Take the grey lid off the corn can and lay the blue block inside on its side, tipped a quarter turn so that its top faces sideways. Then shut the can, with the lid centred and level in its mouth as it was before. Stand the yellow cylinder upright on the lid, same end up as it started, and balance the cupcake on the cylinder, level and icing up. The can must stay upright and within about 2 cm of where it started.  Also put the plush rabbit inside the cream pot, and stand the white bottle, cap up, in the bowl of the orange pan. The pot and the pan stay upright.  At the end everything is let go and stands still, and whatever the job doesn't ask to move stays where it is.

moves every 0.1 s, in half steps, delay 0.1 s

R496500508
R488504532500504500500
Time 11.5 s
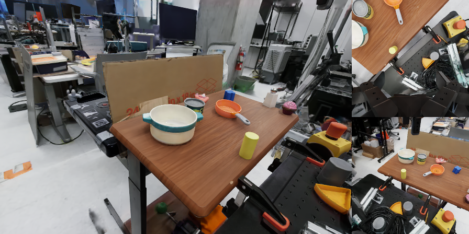C528 R570492330498600499600502496085

R477510566500508500500
R462520601500512500500
R451532629499514498500
R438552650499518498500
R431574666499520498500
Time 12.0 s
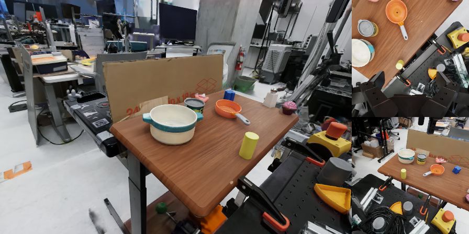C528 R562496349498600500599502488085

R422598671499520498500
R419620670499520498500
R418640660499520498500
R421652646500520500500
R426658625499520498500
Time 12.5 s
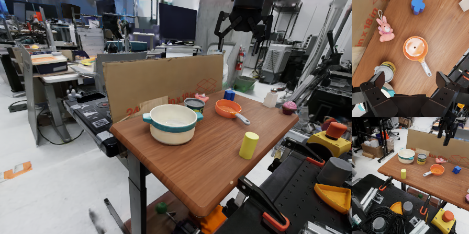C528 R543524391499600500596501471085

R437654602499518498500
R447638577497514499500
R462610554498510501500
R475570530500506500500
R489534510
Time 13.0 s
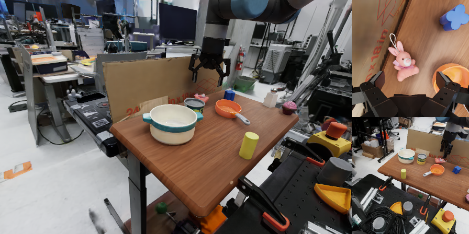C528 R532552408499600500592501461085

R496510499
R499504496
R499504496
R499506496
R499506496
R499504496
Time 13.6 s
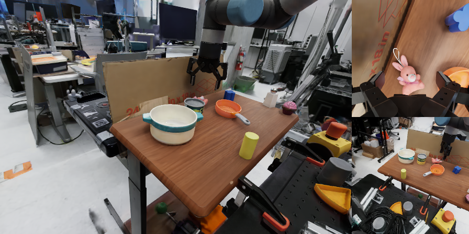C528 R532553409499600500592501461085

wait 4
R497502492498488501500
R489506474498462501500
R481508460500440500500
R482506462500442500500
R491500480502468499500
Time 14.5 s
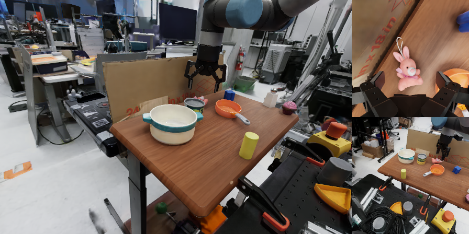C528 R529555403500600499599500488085

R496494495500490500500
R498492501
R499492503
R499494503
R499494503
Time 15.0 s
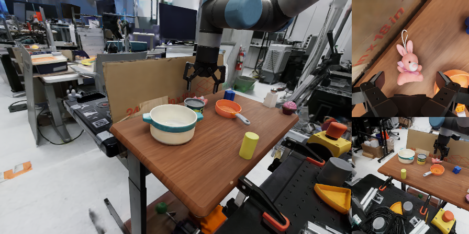C528 R529555402500600499600500493085

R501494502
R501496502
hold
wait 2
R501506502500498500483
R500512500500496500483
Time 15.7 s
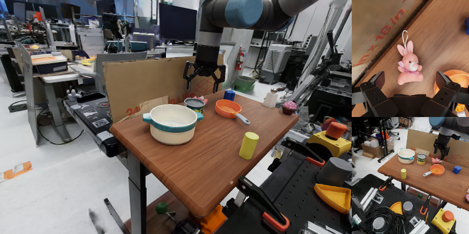C528 R529555402500600499600500493084

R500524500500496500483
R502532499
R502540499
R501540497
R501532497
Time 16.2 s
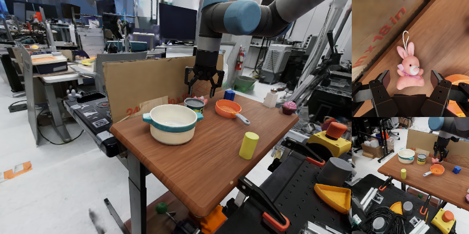C528 R529560403499600500600501495068

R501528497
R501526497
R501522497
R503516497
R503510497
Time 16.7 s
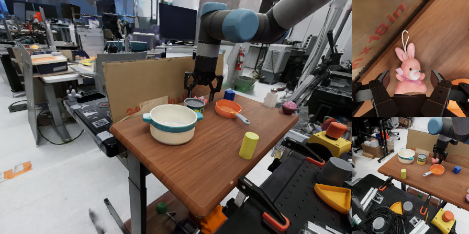C528 R529563403499600500600501495068

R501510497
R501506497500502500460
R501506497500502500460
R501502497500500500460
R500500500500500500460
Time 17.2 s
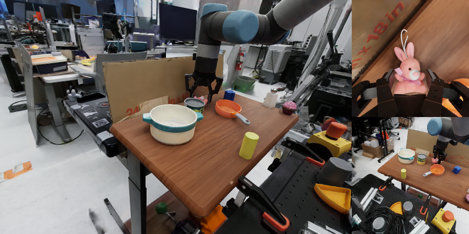C528 R529564402499600500600501494045

R500498500500500500460
R500496500500500500460
R500488500500500500460
R500478500500500500460
R499468498
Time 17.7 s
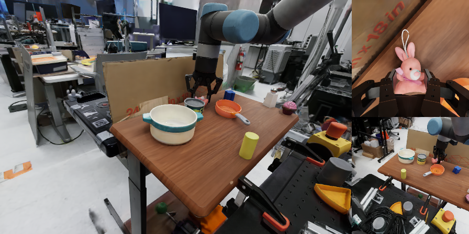C528 R529562402499600499600501494043

R497464497
R497462497
R494462496
R496462495
R493462494
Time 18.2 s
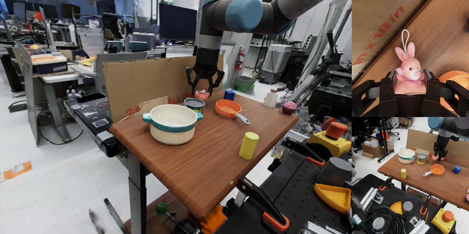C528 R529556401499600499600500494043

R493464492
R491466486
R490466484
R490466484
R490466484
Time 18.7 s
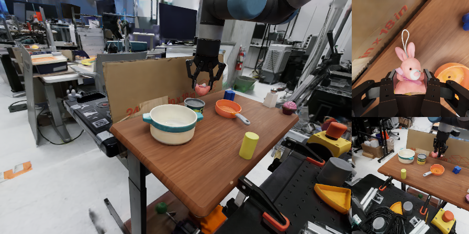C528 R528549399499600499600501494043

R491466482
R490468484
R494480489
R496490495
R497496499
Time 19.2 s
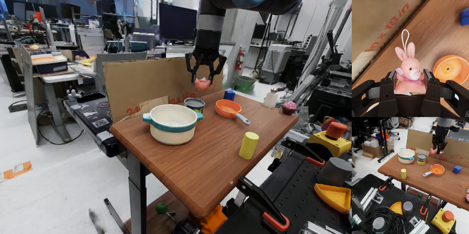C528 R527544396499600499600501494042

R497496499
R497496499
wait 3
R462498442500480500490
R396498308500438500490
R405498322500442500490
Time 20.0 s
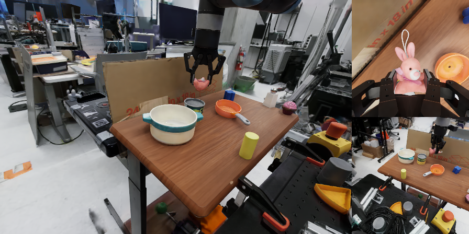C528 R522543389499600499600501502042

R404502260500424500490
R437504304500438500490
R452504332500448500490
R489500457500486500490
hold
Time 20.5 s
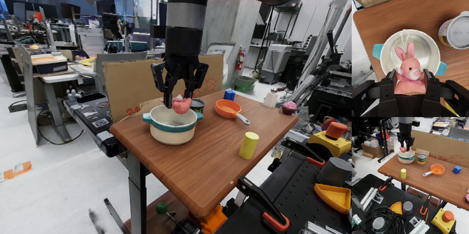C528 R505543347500600499588501547042

hold
R502504499
R502504499
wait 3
R501514502
R501526502
R500536500
R502536499
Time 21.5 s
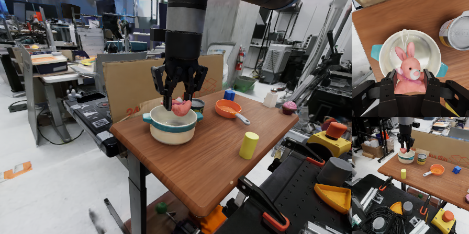C528 R505547347500600499588501547042

R502532499
R502530499
R500532500
R499536498
R501538497
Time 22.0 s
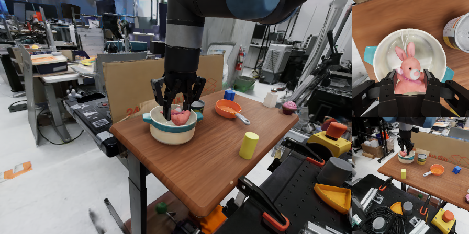C528 R505553347500600499588501547042

R501532497
R501526497
R499520498
R501516497
R501512497
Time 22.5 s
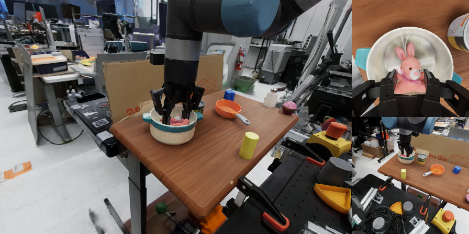C528 R505559347500600499588501547042

R501508497500500500514
R501506497500500500509
R501504497500500500509
R501502497500500500505
R500500500
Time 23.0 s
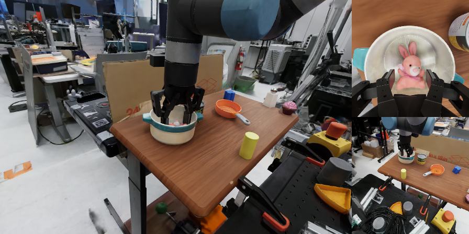C528 R505559347499600499588501547052

R500498500
R500486500
R500474500
R500464500
R498462501
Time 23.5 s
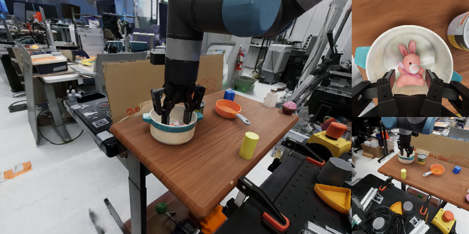C528 R505557347500600499588501547051

R499460503
R497458503
R497462503
R499468504
R504470505
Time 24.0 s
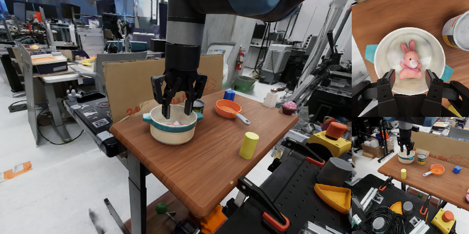C528 R505550347500600499588501547051

R504478505
R501486504
R499492504
R499492503
R499492503
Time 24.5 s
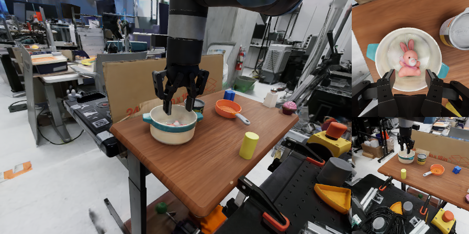C528 R506548347500600499588501547051

R499496503
hold
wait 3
R507498514
R534496552
R572494604
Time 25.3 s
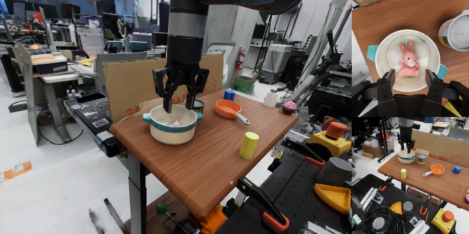C528 R507547349499600499588501547051

R616494649499502498500
R657492679
R697494690499504498500
R730494686
R753494667498504501500
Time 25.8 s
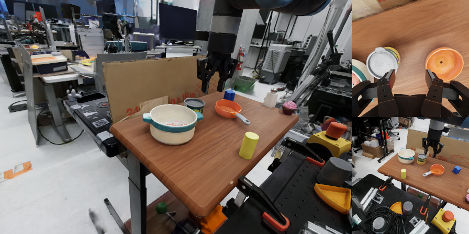C528 R544544389500600500589500545051

R760494639
R750496607498504501500
R722498577
R675500549
R611504525
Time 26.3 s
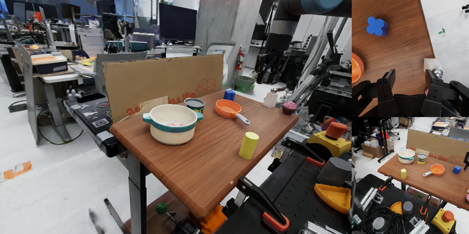C528 R597542413499600500590501543051

R550506509
R513508500
R500506500
R499508498
R499506498
R499508498
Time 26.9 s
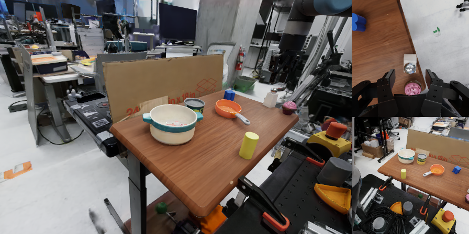C528 R603542414499600500590501543051

R499506498
R500504500
hold
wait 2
R500512500
R500524500500502500500
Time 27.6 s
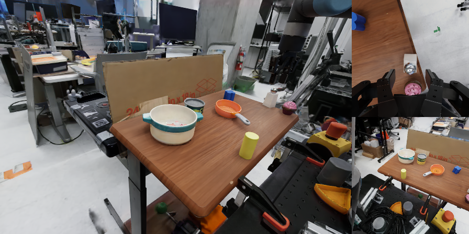C528 R603543414499600499590501543051

R499534498
R499534498
R499526498
R500526500
R499528498500502500500
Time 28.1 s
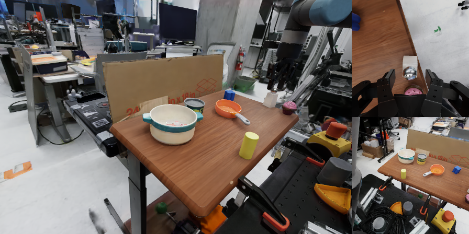C528 R603549414499600499591501542051

R499532498
R499530498
R498528501
R499518498
R499516498
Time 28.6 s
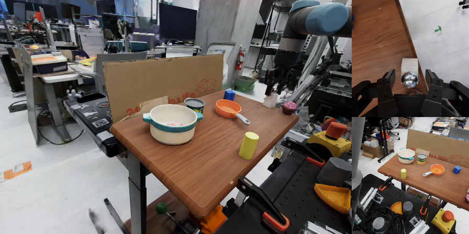C528 R603555414499600499591501542051

R499516498
R499514498
R499506498
hold
hold
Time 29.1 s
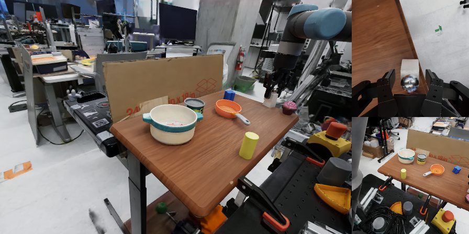C528 R603557414499600499591501542051

hold
R500498500500502500460
R500496500500502500460
R500496500500502500460
R498494501500500500464
R498494501500500500472
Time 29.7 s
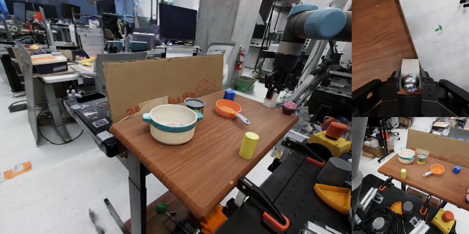C528 R603557414499600499591501541028

R499492503500500500472
R501484502502500499472
R501474502
R496466499502508499490
R491464499500518500490
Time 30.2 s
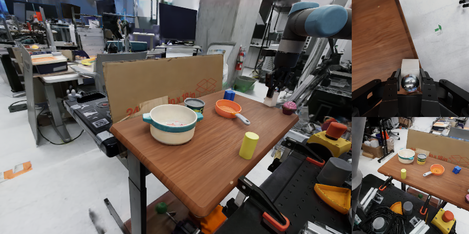C528 R603554413500600499592501540028

R489466498500522500490
R494476500502514499490
R496486501
R499492503
R498492501
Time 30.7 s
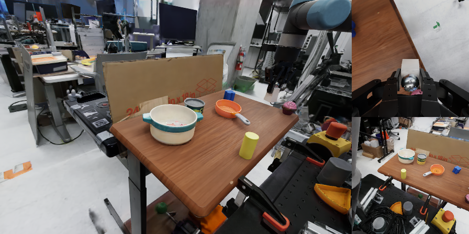C528 R602551413500600499595501531029

R498492501
R498494501
hold
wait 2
R468494493
R388482466
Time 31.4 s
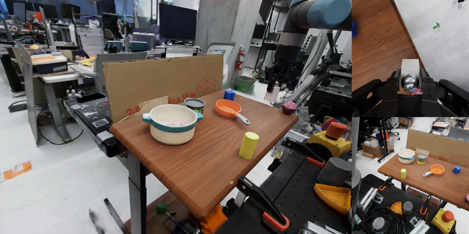C528 R601550413500600500595500531029

R296466425
R247456384
R265458369
R338472395
R425488446
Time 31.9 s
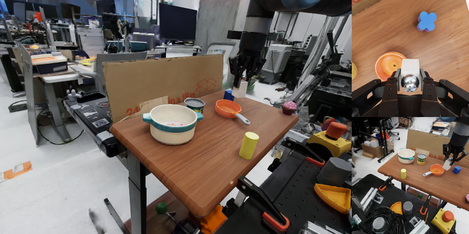C528 R554541391500600500595500531028

R482498485
hold
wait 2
R502514495
R504524492
R505532490
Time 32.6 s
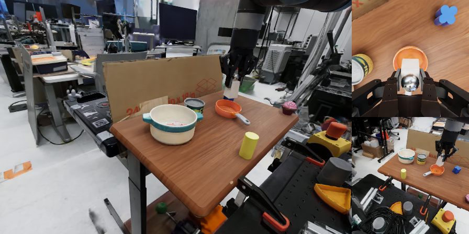C528 R552542389500600500595500531028

R502534495
R502538495
R502540499
R501540497
R502540499
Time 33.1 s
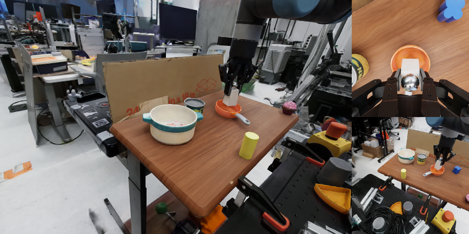C528 R552548388500600500595500531028

R501530497
R502524499
R502520499
R501520497
R501516497
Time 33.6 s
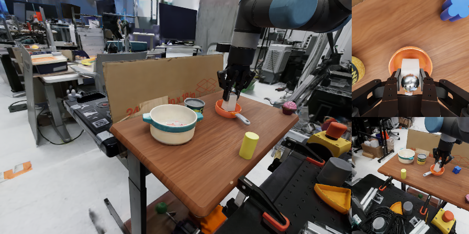C528 R552553388500600500595500531028

R501512497498500501517
R502510499498500501517
R502508499497500499517
R504508499497500499512
R504504499
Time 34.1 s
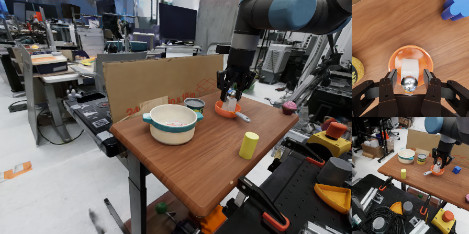C528 R552554388500600500595500531045

hold
R500488500
R500474500
R501464502
R501462502
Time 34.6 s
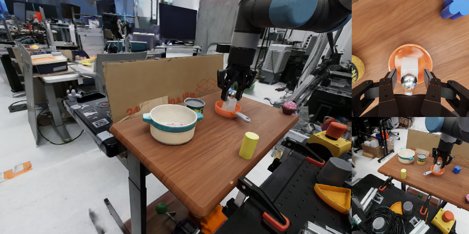C528 R552552388500600498595501531045

R499462503
R501462502
R499462503
R499462503
R494462502502500499538
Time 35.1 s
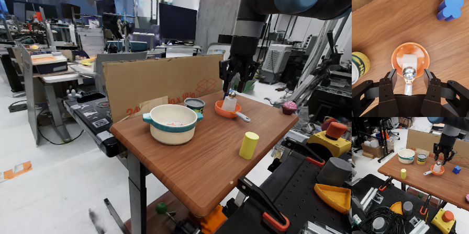C528 R552545387500600498595501531045

R491462499502500499538
R490466497501500502537
R494476500501500502525
R496486501500500500514
R499492503
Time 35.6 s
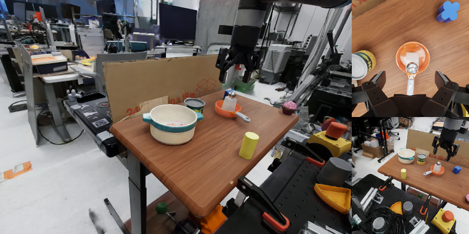C528 R551539387499600498595501531082

R498494501
R498498501
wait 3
R460510489500498500500
R372540459501496502500
R297568423503494501500
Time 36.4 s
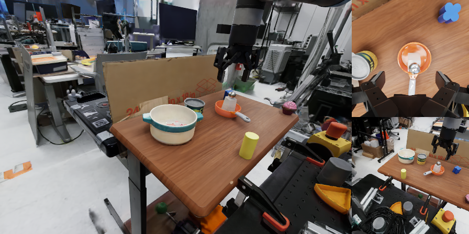C528 R543541385500600499595501532083

R310568418502494499500
R399538450
R472512487
hold
hold
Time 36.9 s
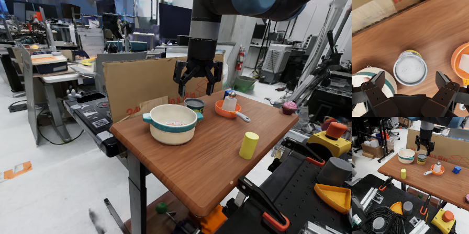C528 R519549375500600500594500534083

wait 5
R500514500
R500526500
R500534500
R502526499
R501522497
R501520497
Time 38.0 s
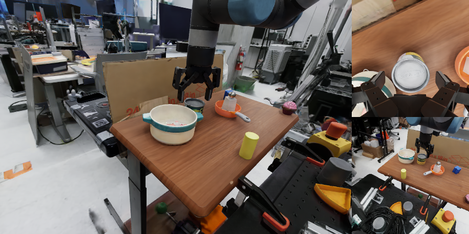C528 R519554375500600500594500534083

R501516497
R501508497
R501502497
hold
R501500497498500501460
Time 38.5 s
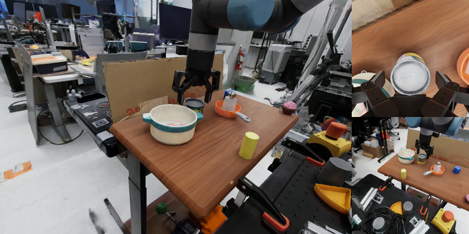C528 R519556375500600500594500534083

R501498497498500501460
R502498499500500500460
R501496502500500500460
R501494502500500500460
R500494500500500500460
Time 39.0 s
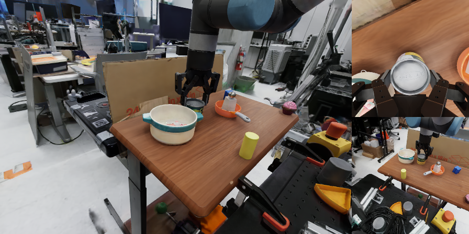C528 R519556375500600499594500534062

R500482500501500502460
R500470500
R498462501
R501462508
R502462512
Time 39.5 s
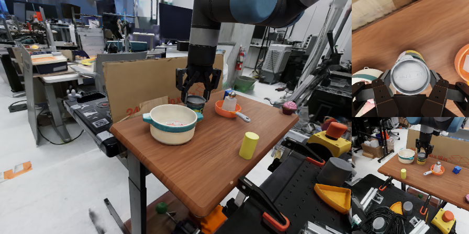C528 R520552374500600499594501534062

R504460516
R504460516
R501464515
R501476508
R499486504
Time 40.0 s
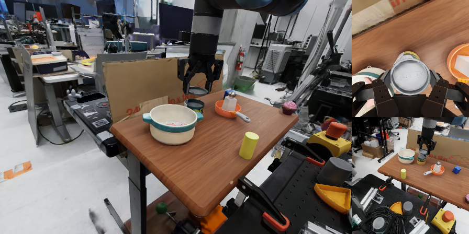C528 R520546376500600498594501534062

R499490504
R499492504
R499492504
R499494503
R499496503
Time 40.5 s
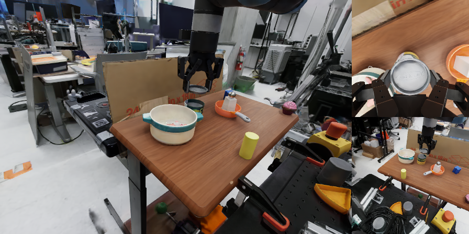C528 R520545377499600499594501534062

hold
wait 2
R513514542500502500490
R541546617500506500490
R556560648502508499490
R539544596
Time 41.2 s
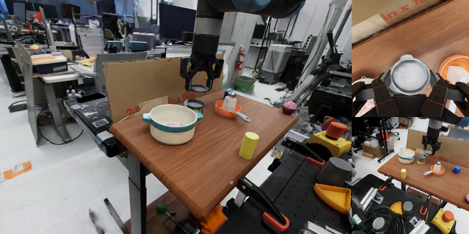C528 R524548389499600499595501532062

R513518529
R500506500
R500506500
R499506498
R499506498
R499506498
R499504498
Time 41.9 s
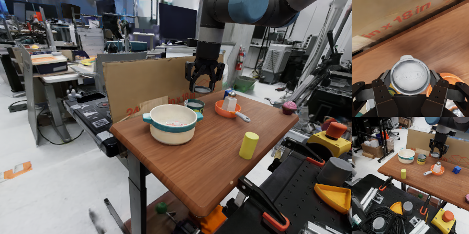C528 R528552397499600500595501531062

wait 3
R499514498
R500526500
R500534500
R500534500
R501534497
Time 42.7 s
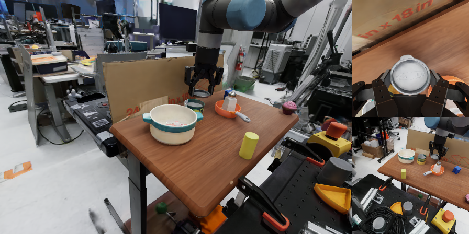C528 R527556397499600500595501531062

R501536497
R501534497
R500534500
R500522500
R500518500
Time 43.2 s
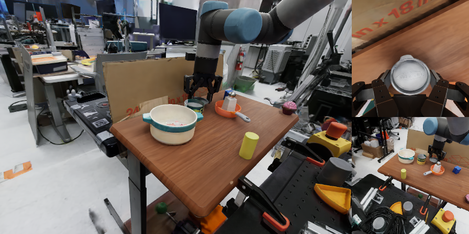C528 R527564397499600500595501531062

R500514500
R500514500
R500510500
R501506497500500500514
R501504497500500500513
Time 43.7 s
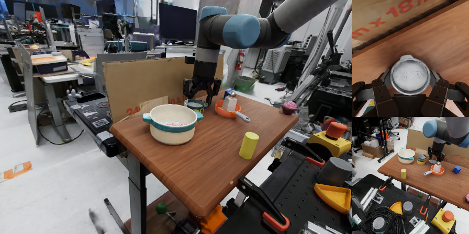C528 R527566397499600500595501531062

R501502497500500500513
R500498500500500500509
R500496500
R500494500
R500486500
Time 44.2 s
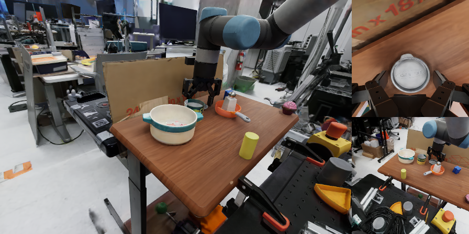C528 R528567397500600500595501531075

R499478503
R499468504517502505480
R501464508533506509480
R505460509545508511480
R506460511543508512494
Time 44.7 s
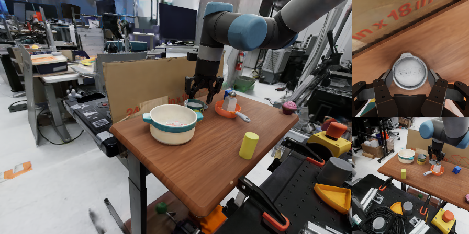C528 R528562397496599515596500528055

R505470507529504509500
R507472508528504507500
R510470511531506508500
R512470509529506509500
R504480505515504505500
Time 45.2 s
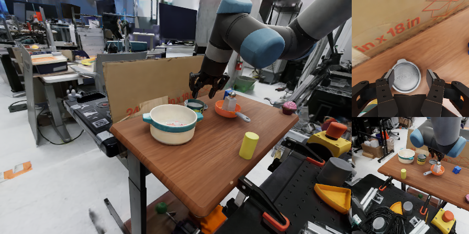C528 R530556399491591539597500524054

R501490502
R501494502
R501494502
R501494502
R501496502
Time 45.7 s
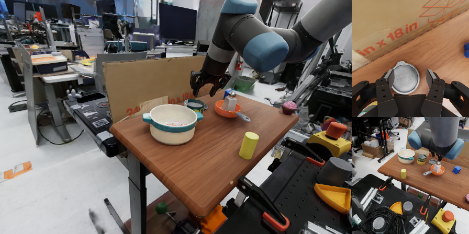C528 R530555399490591541597500523054

hold
hold
R538494529505500502500
R628486583518502508500
R712474621531506508500
R706472604530506506500
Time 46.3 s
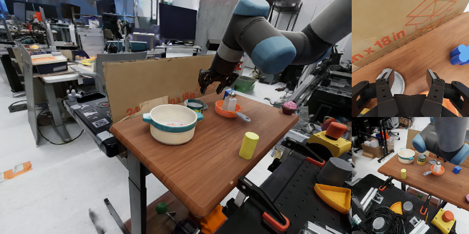C528 R549553411488586549598502522054

R613482552518504502500
R533496514
hold
hold
hold
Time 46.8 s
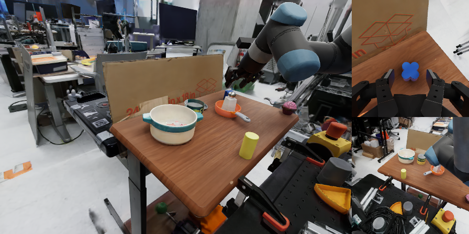C528 R563550418488582556598501520054

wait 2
R499514498
R499526498
R500536500
R500536500
R500536500
R499536498
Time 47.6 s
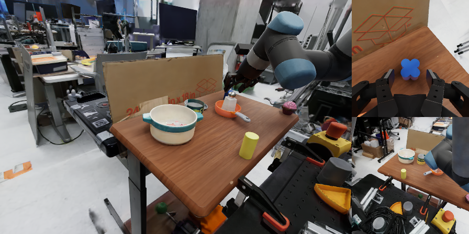C528 R563556418488582556598501520054

R500532500
R499528498
R500524500
R500516500
R500508500
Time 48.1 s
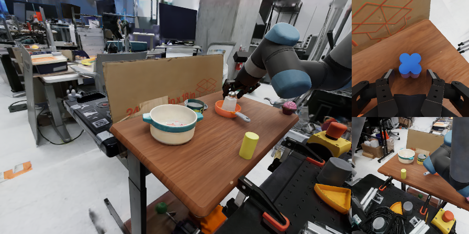C528 R563562418488582556598501520054

hold
hold
R500500500499500498460
R500498500500500500460
R500496500500500500460
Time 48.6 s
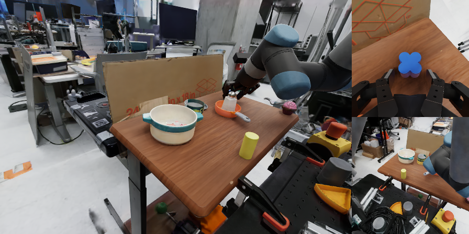C528 R564563418488582556598500520039

R498494501500500500461
R500494500500500500467
R500492500500500500467
R500484500500500500467
R501474502
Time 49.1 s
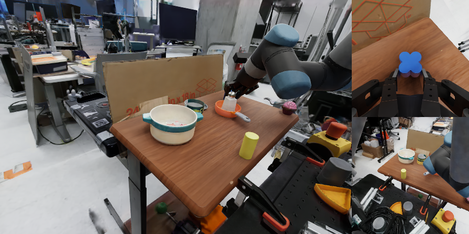C528 R563562417488582555598501520033

R498466501486508503490
R497462499473514508490
R498470501477512506490
R497470499475512507490
R497470497471514508490
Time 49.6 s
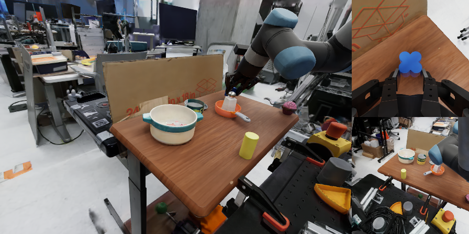C528 R563557417488589543599507513033

R497470499475512507490
R497472497477512506490
R497470497473514508490
R495470498477514508490
R495470498477512508490
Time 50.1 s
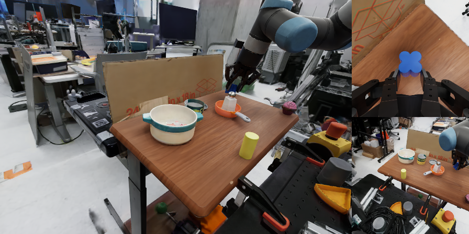C528 R562552416486596525599514501033

R493468494473514508490
R494468496475512507490
R493470494475512507490
R493470492473514508490
R493470494475514507490
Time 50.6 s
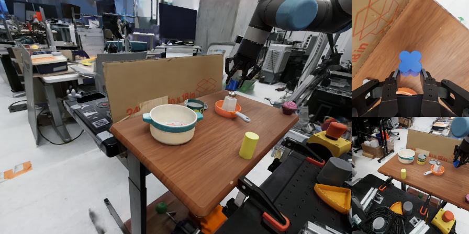C528 R561547414482598507598518489033

R493474492475514507490
R490474491473512508490
R491474493475512507490
R490476491475512507490
R489476487472514506490
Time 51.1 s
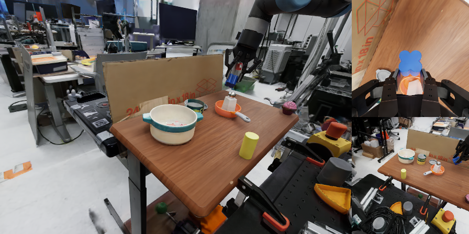C528 R558541411476596487594520474033

R490476489472514506490
R495488493486508503490
hold
hold
R501496502
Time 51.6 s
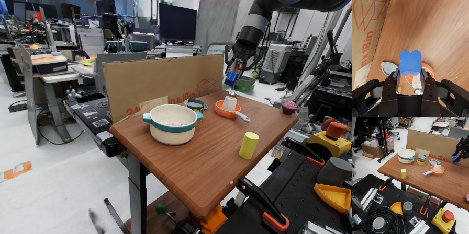C528 R557539410472594478592519466033

hold
hold
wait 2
R481504483491502503490
R433510439471512513490
R375514384444524522490
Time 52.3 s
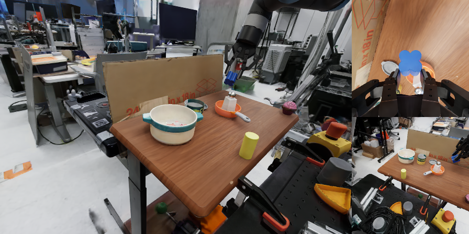C528 R555539408471592475591519464033

R335506345424534526490
R333494340416536522490
R356486363423534515490
R404488407445524507490
R454496455473512501490
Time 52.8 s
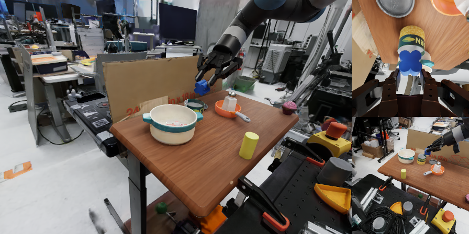C528 R523538378447562442576505435033

R486502484493502498490
R498506494
R498504494
R498504494
R497504497
R497502497
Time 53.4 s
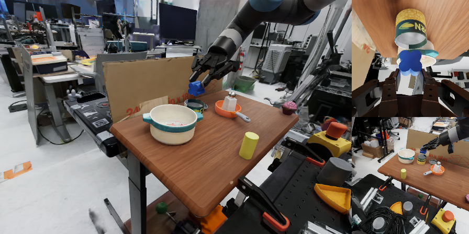C528 R519537374445558440574500433033

R499502498
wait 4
R500510500
R500522500
R500534500
R500536500
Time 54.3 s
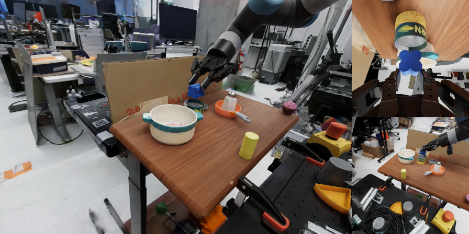C528 R519540374445558440574500433033

R500536500
R500534500
R502536499498500501490
R502530499
R502526499
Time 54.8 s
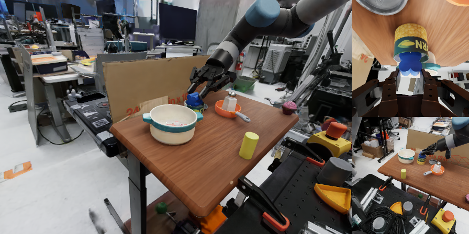C528 R519547374445558439574500433033

R500520500
R500516500
R502510499
R502506499498500501514
R502506499498500501506
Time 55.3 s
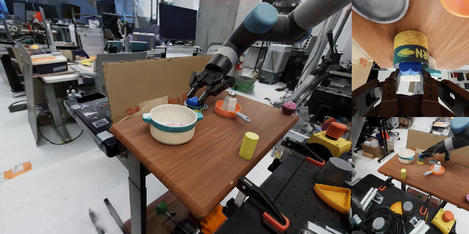C528 R519550374445557439574500433033

R500504500500500500506
hold
R503498501
R502496499
R500486500
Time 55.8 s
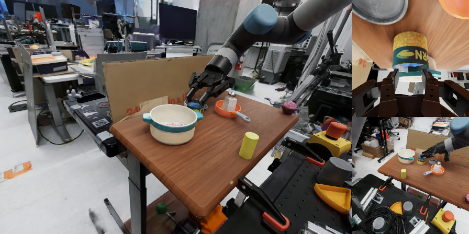C528 R519551374445557439574500433039

R501476502
R501472504512488498540
R501474504525476497540
R501476504532468495540
R502474506534468494532
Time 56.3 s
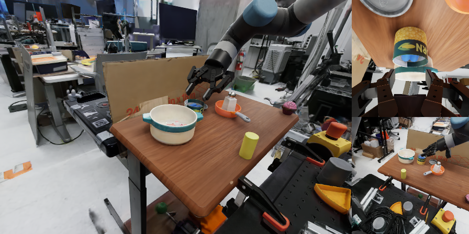C528 R520547374451563439580504440057

R501474508534468494520
R502474510535466496508
R502474510533466497500
R502474512534466494500
R503474514534466494500
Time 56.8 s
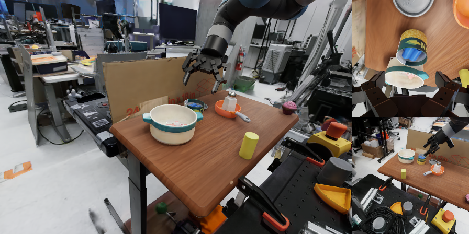C528 R521543376471580448594513467083

R502472516534466494500
R502472516535466496500
R502472518535468496500
R502480512523480498500
R499488504510492498500
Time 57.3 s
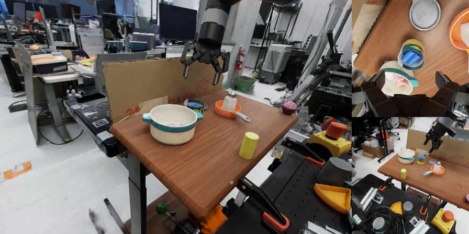C528 R522539379485592463599513492083

R497494499
R497496499
R498494501
R498494501
hold
hold
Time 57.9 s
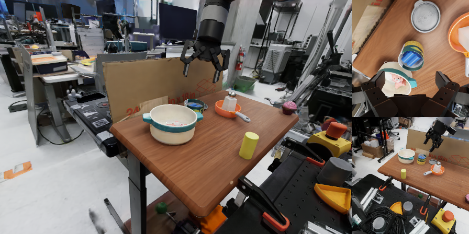C528 R522538379486592465599513494083

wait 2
R502508506503496501500
R505528519511488500500
R512558538523476498500
R517582553532468495500
R522594560536462493500
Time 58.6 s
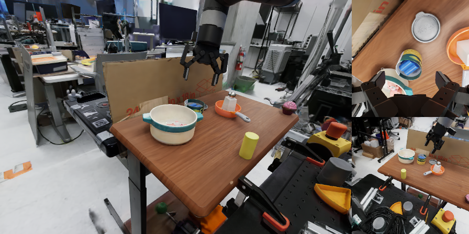C528 R523543384489596473599513505083

R521592558536460493500
R521582552533464492500
R517566541529470492500
R513544525519482493500
R507526508507490495500
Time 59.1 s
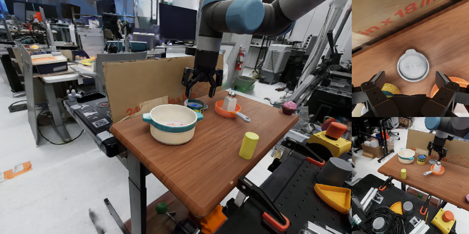C528 R527559396498600498594502534083

R504514499
R501512497
R501510497
R501510497
R501506497
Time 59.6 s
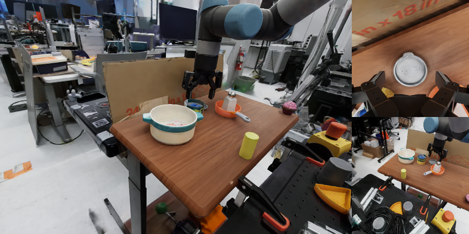C528 R527561397500600500593500536083

hold
hold
hold
R500512500
R500524500
R500526500
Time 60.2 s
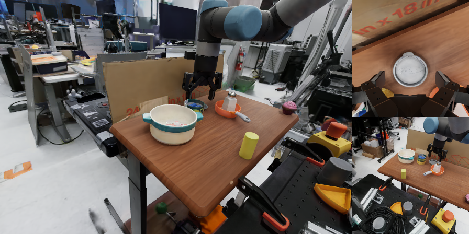C528 R527563397500600499593500536083

R502522499
R500518500
R500512500
R500506500
hold
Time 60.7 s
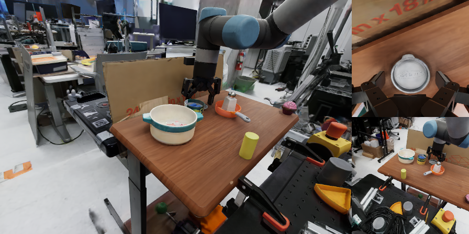C528 R527567397500600499593500536083

hold
R500498500500502500460
R500496500500502500460
R500496500500500500460
R501494502500500500460
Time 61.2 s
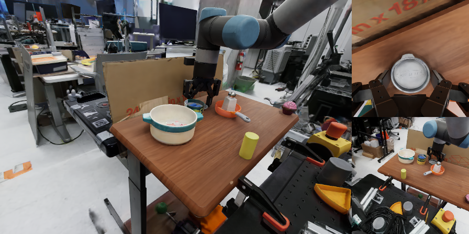C528 R528567397500600499593500536062

R500490500500500500460
R501490502501500502460
R501480502501500502460
R499474503
R499464503
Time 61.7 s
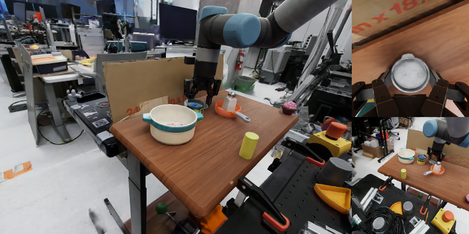C528 R528565396500600499593501536062

R499460504
R499458504
R499456504
R499462504
R499460504
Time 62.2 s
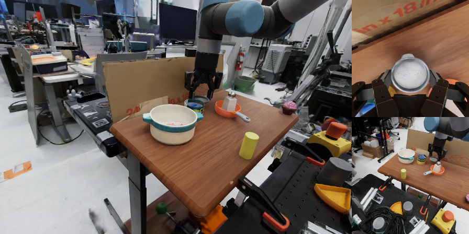C528 R528558396500600498593501536062

R499460504
R499454504
R499456504
R499460504
R499474504
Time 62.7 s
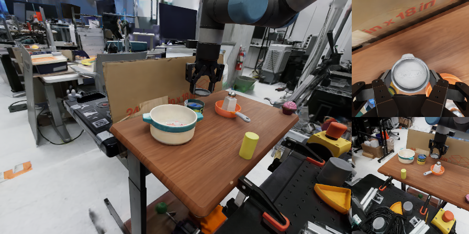C528 R528551396500600498593501536062

R499484504
R499488504
R499490504
R499490504
R499492504
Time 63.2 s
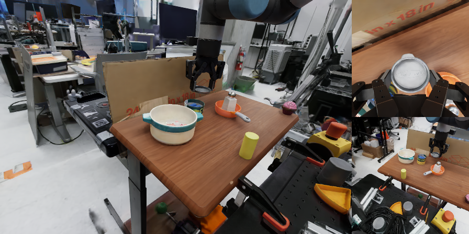C528 R528550396499600499593501536062

R499494503
hold
hold
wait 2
R483498453490502497490
R454492361473508491490
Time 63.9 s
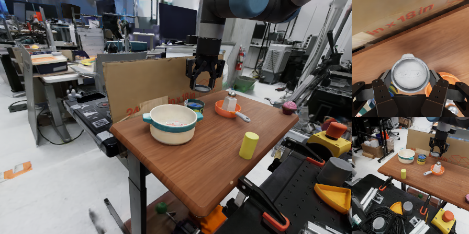C528 R527549396499600499593501536062

R444488324467512486490
R465490381478508491490
R490498461492502496490
R499502496
R499502496
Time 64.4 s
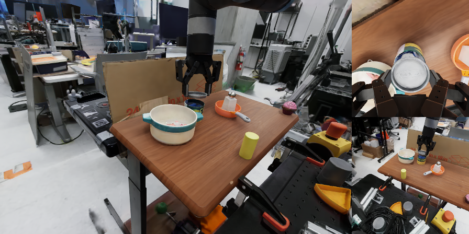C528 R520547374505599483595501531062

R499504496
R499504496
R499504498
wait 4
R499512498
R499520498
R499524498
R500520500
R498518501
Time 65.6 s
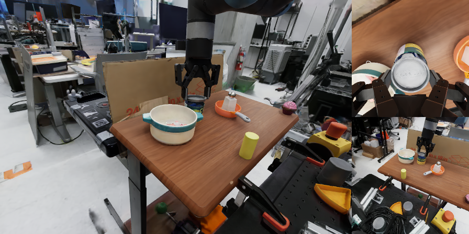C528 R520550373505598483595501531062

R499512504
R498508507
R499504509503500501490
R497504510508500504490
R498504507512500504490
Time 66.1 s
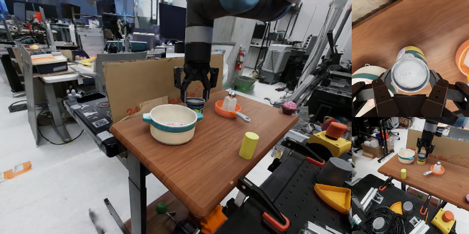C528 R519553374504599485595501531062

R499502504515500505490
R503500501517500505490
R502500499517500506490
R501498497515500505490
R499498498512500504490
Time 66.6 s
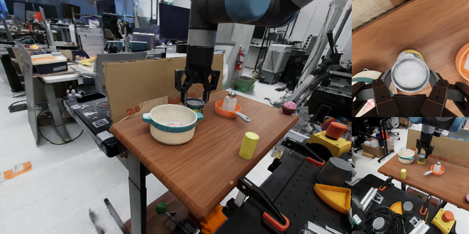C528 R520554375501600495595501531062

R500496500507500502514
R500496500504500501513
R500494500503500501513
R500494500503500501510
R501494502
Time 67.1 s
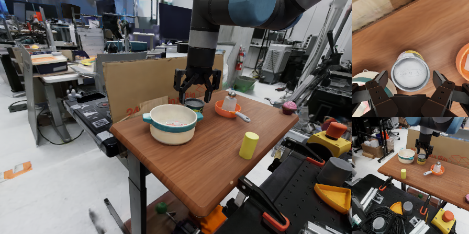C528 R519554374500600500595500531075

R501494502
R501486502
R501476502
R502472499500500500475
R503474497500500500475
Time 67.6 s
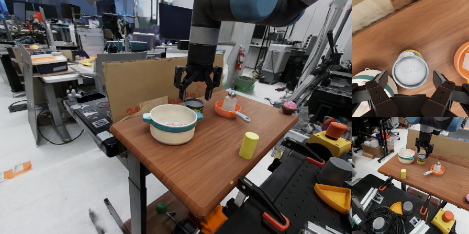C528 R520551374500600500595500531075

R503484497500500500476
R501490502500500500490
hold
hold
hold
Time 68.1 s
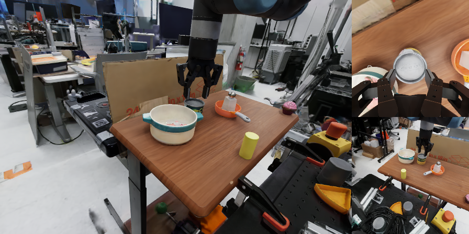C528 R520548374500600499595500531050

hold
R509498490
R530490459500496500500
R558484419500490500500
R582482381500486500500
R597488358500484500500
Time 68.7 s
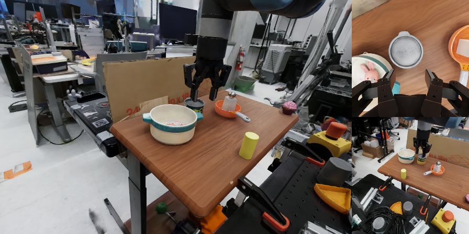C528 R526547364500600499594500535050

R602498348501482502500
R595508357501482502500
R578514380500486500500
R550512422500492500500
R524506466
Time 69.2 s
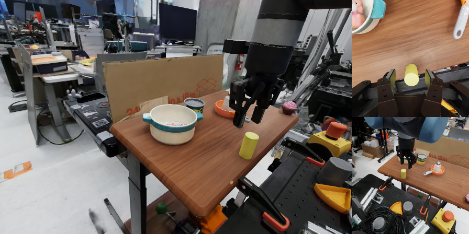C528 R546547334500600499589501546050

R506502493
hold
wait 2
R502512499
R502524499
R499534498
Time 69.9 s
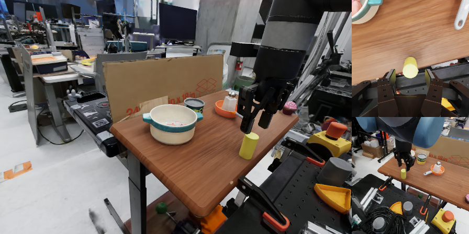C528 R548549331499600499588501547050

R499532498
R499530498
R501524497
R501522497
R501522497
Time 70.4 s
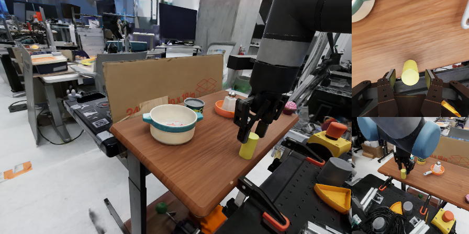C528 R548555331499600499588501547050

R501516497
R501510497
R501504497
hold
R501502497
R501500497500500500460
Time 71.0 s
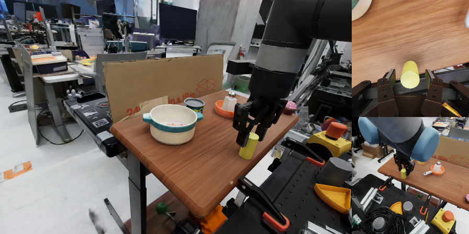C528 R548557331499600499588501547050

R499498498500500500460
R500496500500500500460
R500496500500500500465
R500496500500500500473
R498494501500500500473
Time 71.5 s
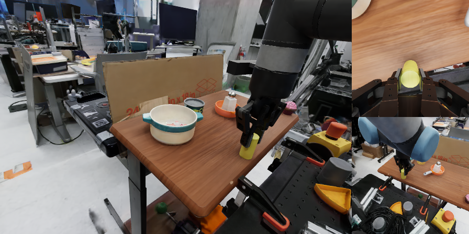C528 R548557331499600499588501547027

R498486501500500500473
R498476501
R496470506
R493468509
R493470511
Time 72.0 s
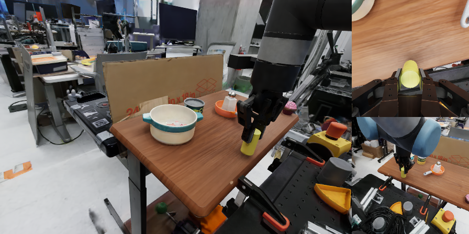C528 R548552331500600499588501547027

R496480506
R497490503
hold
hold
hold
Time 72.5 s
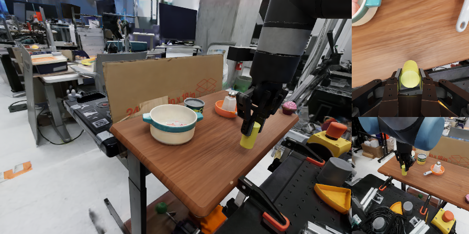C528 R547550332500600499588501547027

hold
R493496509500496500490
R476484539500488500490
R453470575500474500490
R432460610500464500490
R417456628499456498490
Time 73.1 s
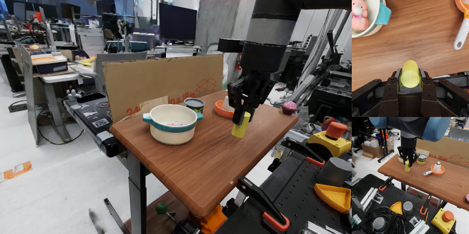C528 R542546341499600499583501555027

R410458637499452498490
R411462630499452498490
R421472616500456500490
R437480591500464500490
R461490557497476499490
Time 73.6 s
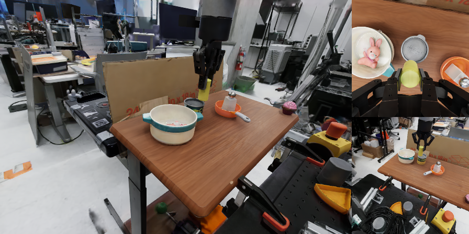C528 R521536372500600500557500582027

R483500523497490499490
R495506504
R499508498
R499506498
R500506500
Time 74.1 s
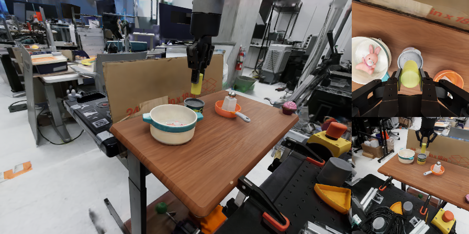C528 R519535375500600499553501585027

R500504500
hold
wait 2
R500512500
R500524500
R500534500
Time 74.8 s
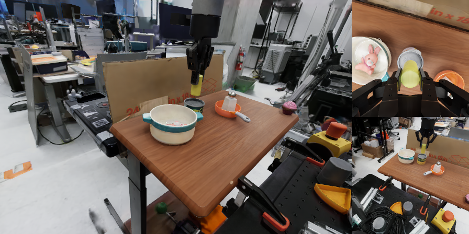C528 R519537375500600499553501585027

R500534500
R500528500
R499522498
R501514497
R501510497
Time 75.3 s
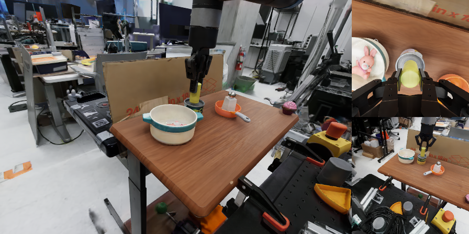C528 R519543375500600499553501585027

R502506499500500500519
R500504500500500500519
R502502499500500500519
R502502499500500500513
R502500499
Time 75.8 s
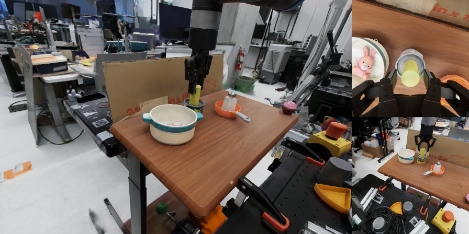C528 R519543375500600499553501585046

R500496500
R500484500
R500472500
R501462502
R501460502
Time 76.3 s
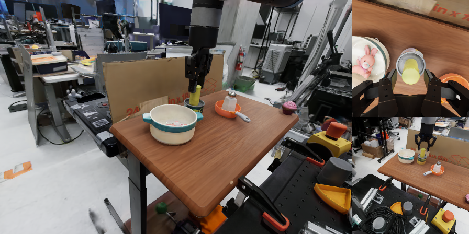C528 R519541375501600498553501585046

R499468503
R503468503503500501524
R508466504503500501524
R510462505502500499524
R508476504500500500512
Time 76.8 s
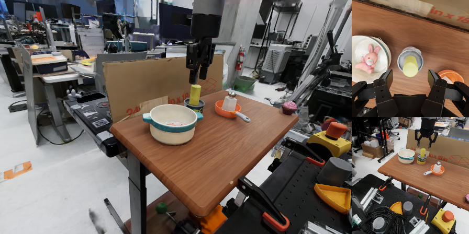C528 R520534375500600499553501585070

R503486503
R503492503
R501492504
R501492504
R501494502
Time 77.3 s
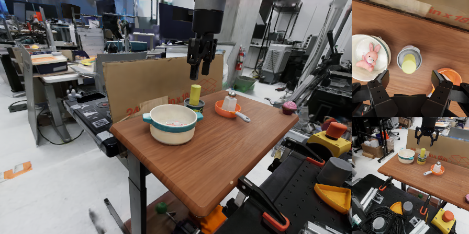C528 R520533375500600499553501585071

hold
hold
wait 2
R519504512
R571518544501500496500
R650534584500500489500
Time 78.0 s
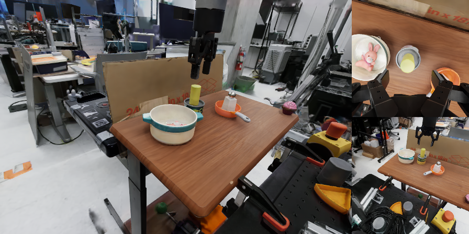C528 R524533378501600499553501585071

R722550606496500484500
R774560604494500483500
R688544559494500489500
R698544541492500490500
R715546524490500489500
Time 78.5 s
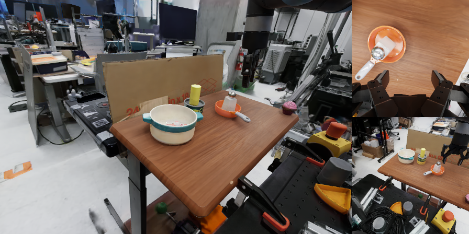C528 R568542396510599497553497585071

R773554518486500486500
R718546495488500490500
R638532488490500495500
R562520490
R513510495
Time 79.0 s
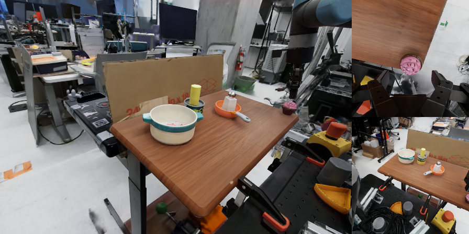C528 R613550398517598489553500585071

R499508496
R499508496
R499508496
R499508496
R499506498
R499504498
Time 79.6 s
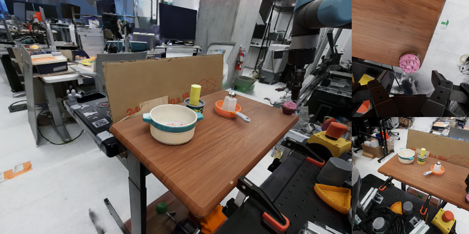C528 R614550397517598488553501585071

hold
hold
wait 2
R498512501
R498524501
R498534501
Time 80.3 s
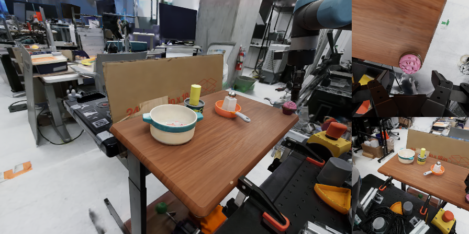C528 R613552397517598488553501585071

R498534501
R497534499
R497534499
R497524499
R498518501
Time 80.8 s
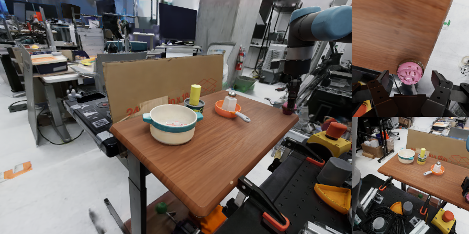C528 R613560397517598488553501585071

R497516499
R497514499
R499506498
hold
hold
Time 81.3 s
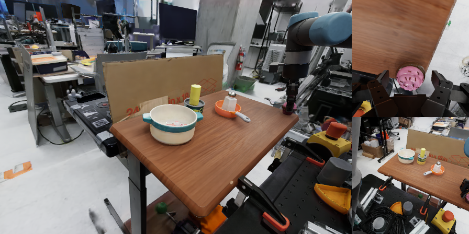C528 R613562397517598488553501585071

R498496501500502500460
R500496500500502500460
R500494500500500500460
R501494502502500499460
R501494502502500499460
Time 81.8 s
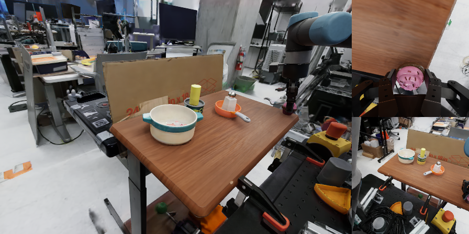C528 R613562397517598488553501585046

R501492502502500499460
R498484501500500500460
R498476501
R496468501
R494462502
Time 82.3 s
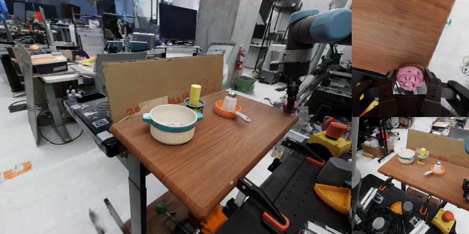C528 R613560397517598487553501585046

R494460502
R492460503
R494466502
R488466502
R485468501
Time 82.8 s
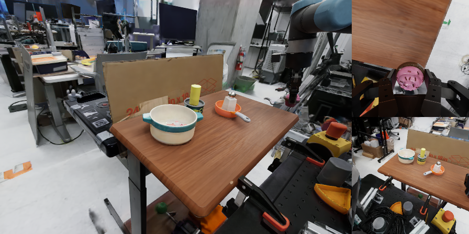C528 R612552396518598487553502585046

R481464501
R483466500
R483464500
R485472501
R492482501
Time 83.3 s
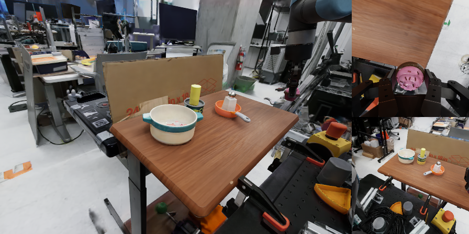C528 R608546396518598487553501585046

R496490501
R499492503
R499494503
R499494503
R499494503
R499496503
hold
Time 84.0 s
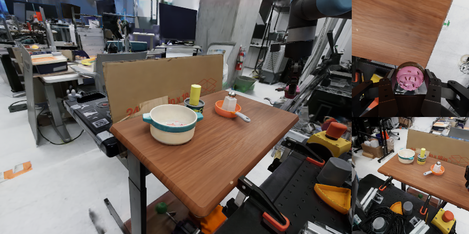C528 R608545396518598488553501585046

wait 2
R480496503
R427486510
R350474510
R281462501501500502490
R234456476
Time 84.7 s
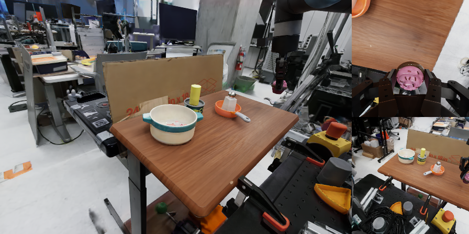C528 R586540397517598489553500585046

R212450446
R215452414
R247454396497500497490
R301466398
R375480426
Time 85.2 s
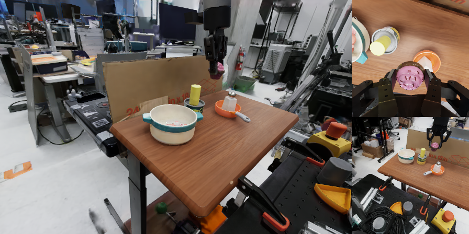C528 R530529382517598488553501585046

R446496464
R488504491
R500508500
R500508500
R500504500
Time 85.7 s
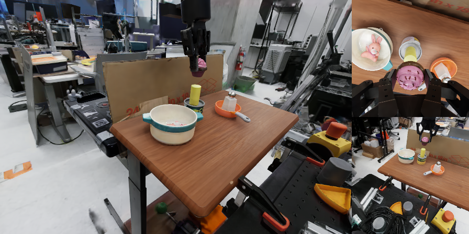C528 R519527375518598488553501585046

hold
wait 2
R502514499
R502524499
R502530499
R502524499
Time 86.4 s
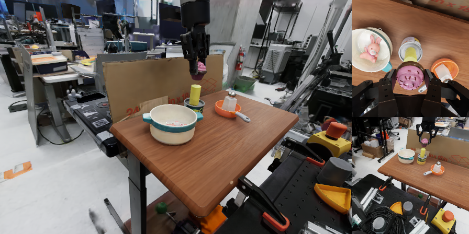C528 R519530375518598488553501585046

R502522499
R502516499
R502512499
R502506499500500500519
R502506499500500500519
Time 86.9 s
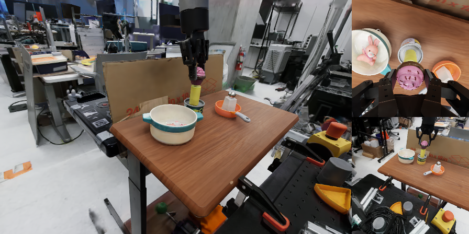C528 R519533375518598488553501585046

R502504499500500500519
R502502499500500500514
hold
R502498499
R502484499
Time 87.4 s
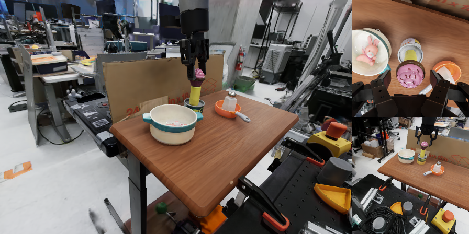C528 R519533375518598488553501585065

R500472500
R501462502
R501462502
R501460502
R501462502
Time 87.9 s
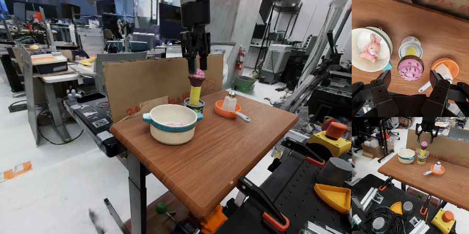C528 R519528375518597487553501585065

R499464503502500499520
R501466502502500499520
R499474503500500500519
R500484500501500502508
R498490501
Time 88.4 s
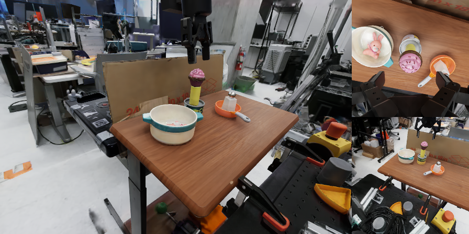C528 R519523375519597487553501585085

R500494500
R501492502
R501494502
R500494500
R500496500
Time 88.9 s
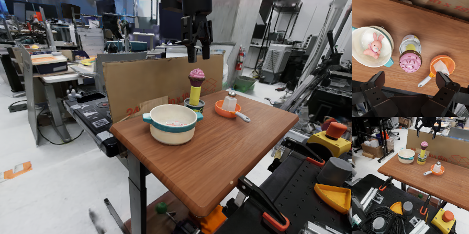C528 R519523375518598487553501585085

hold
hold
hold
R497458503
R497380503
R500348500
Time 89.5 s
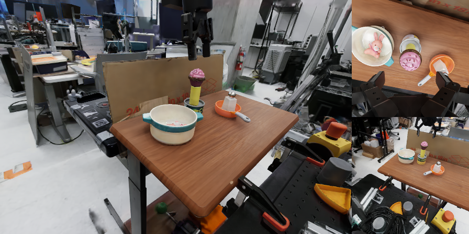C528 R519515375518598487553501585085

R501400497
R501470497
hold
hold
hold
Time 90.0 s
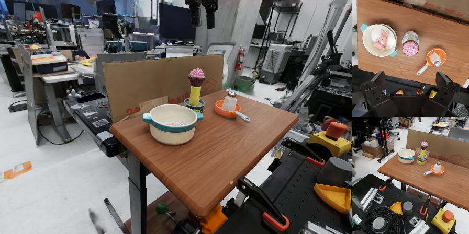C528 R519502375518598488553501585085

hold
hold
hold
hold
hold
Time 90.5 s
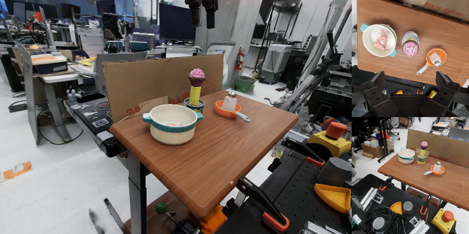C528 R519502375518598488553501585085

hold
hold
hold
hold
hold
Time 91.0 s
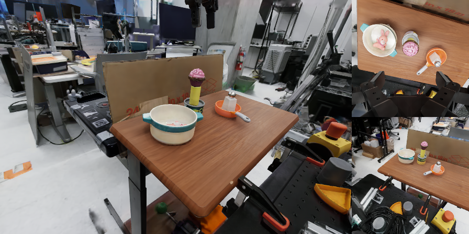C528 R519502375518598488553501585085

done
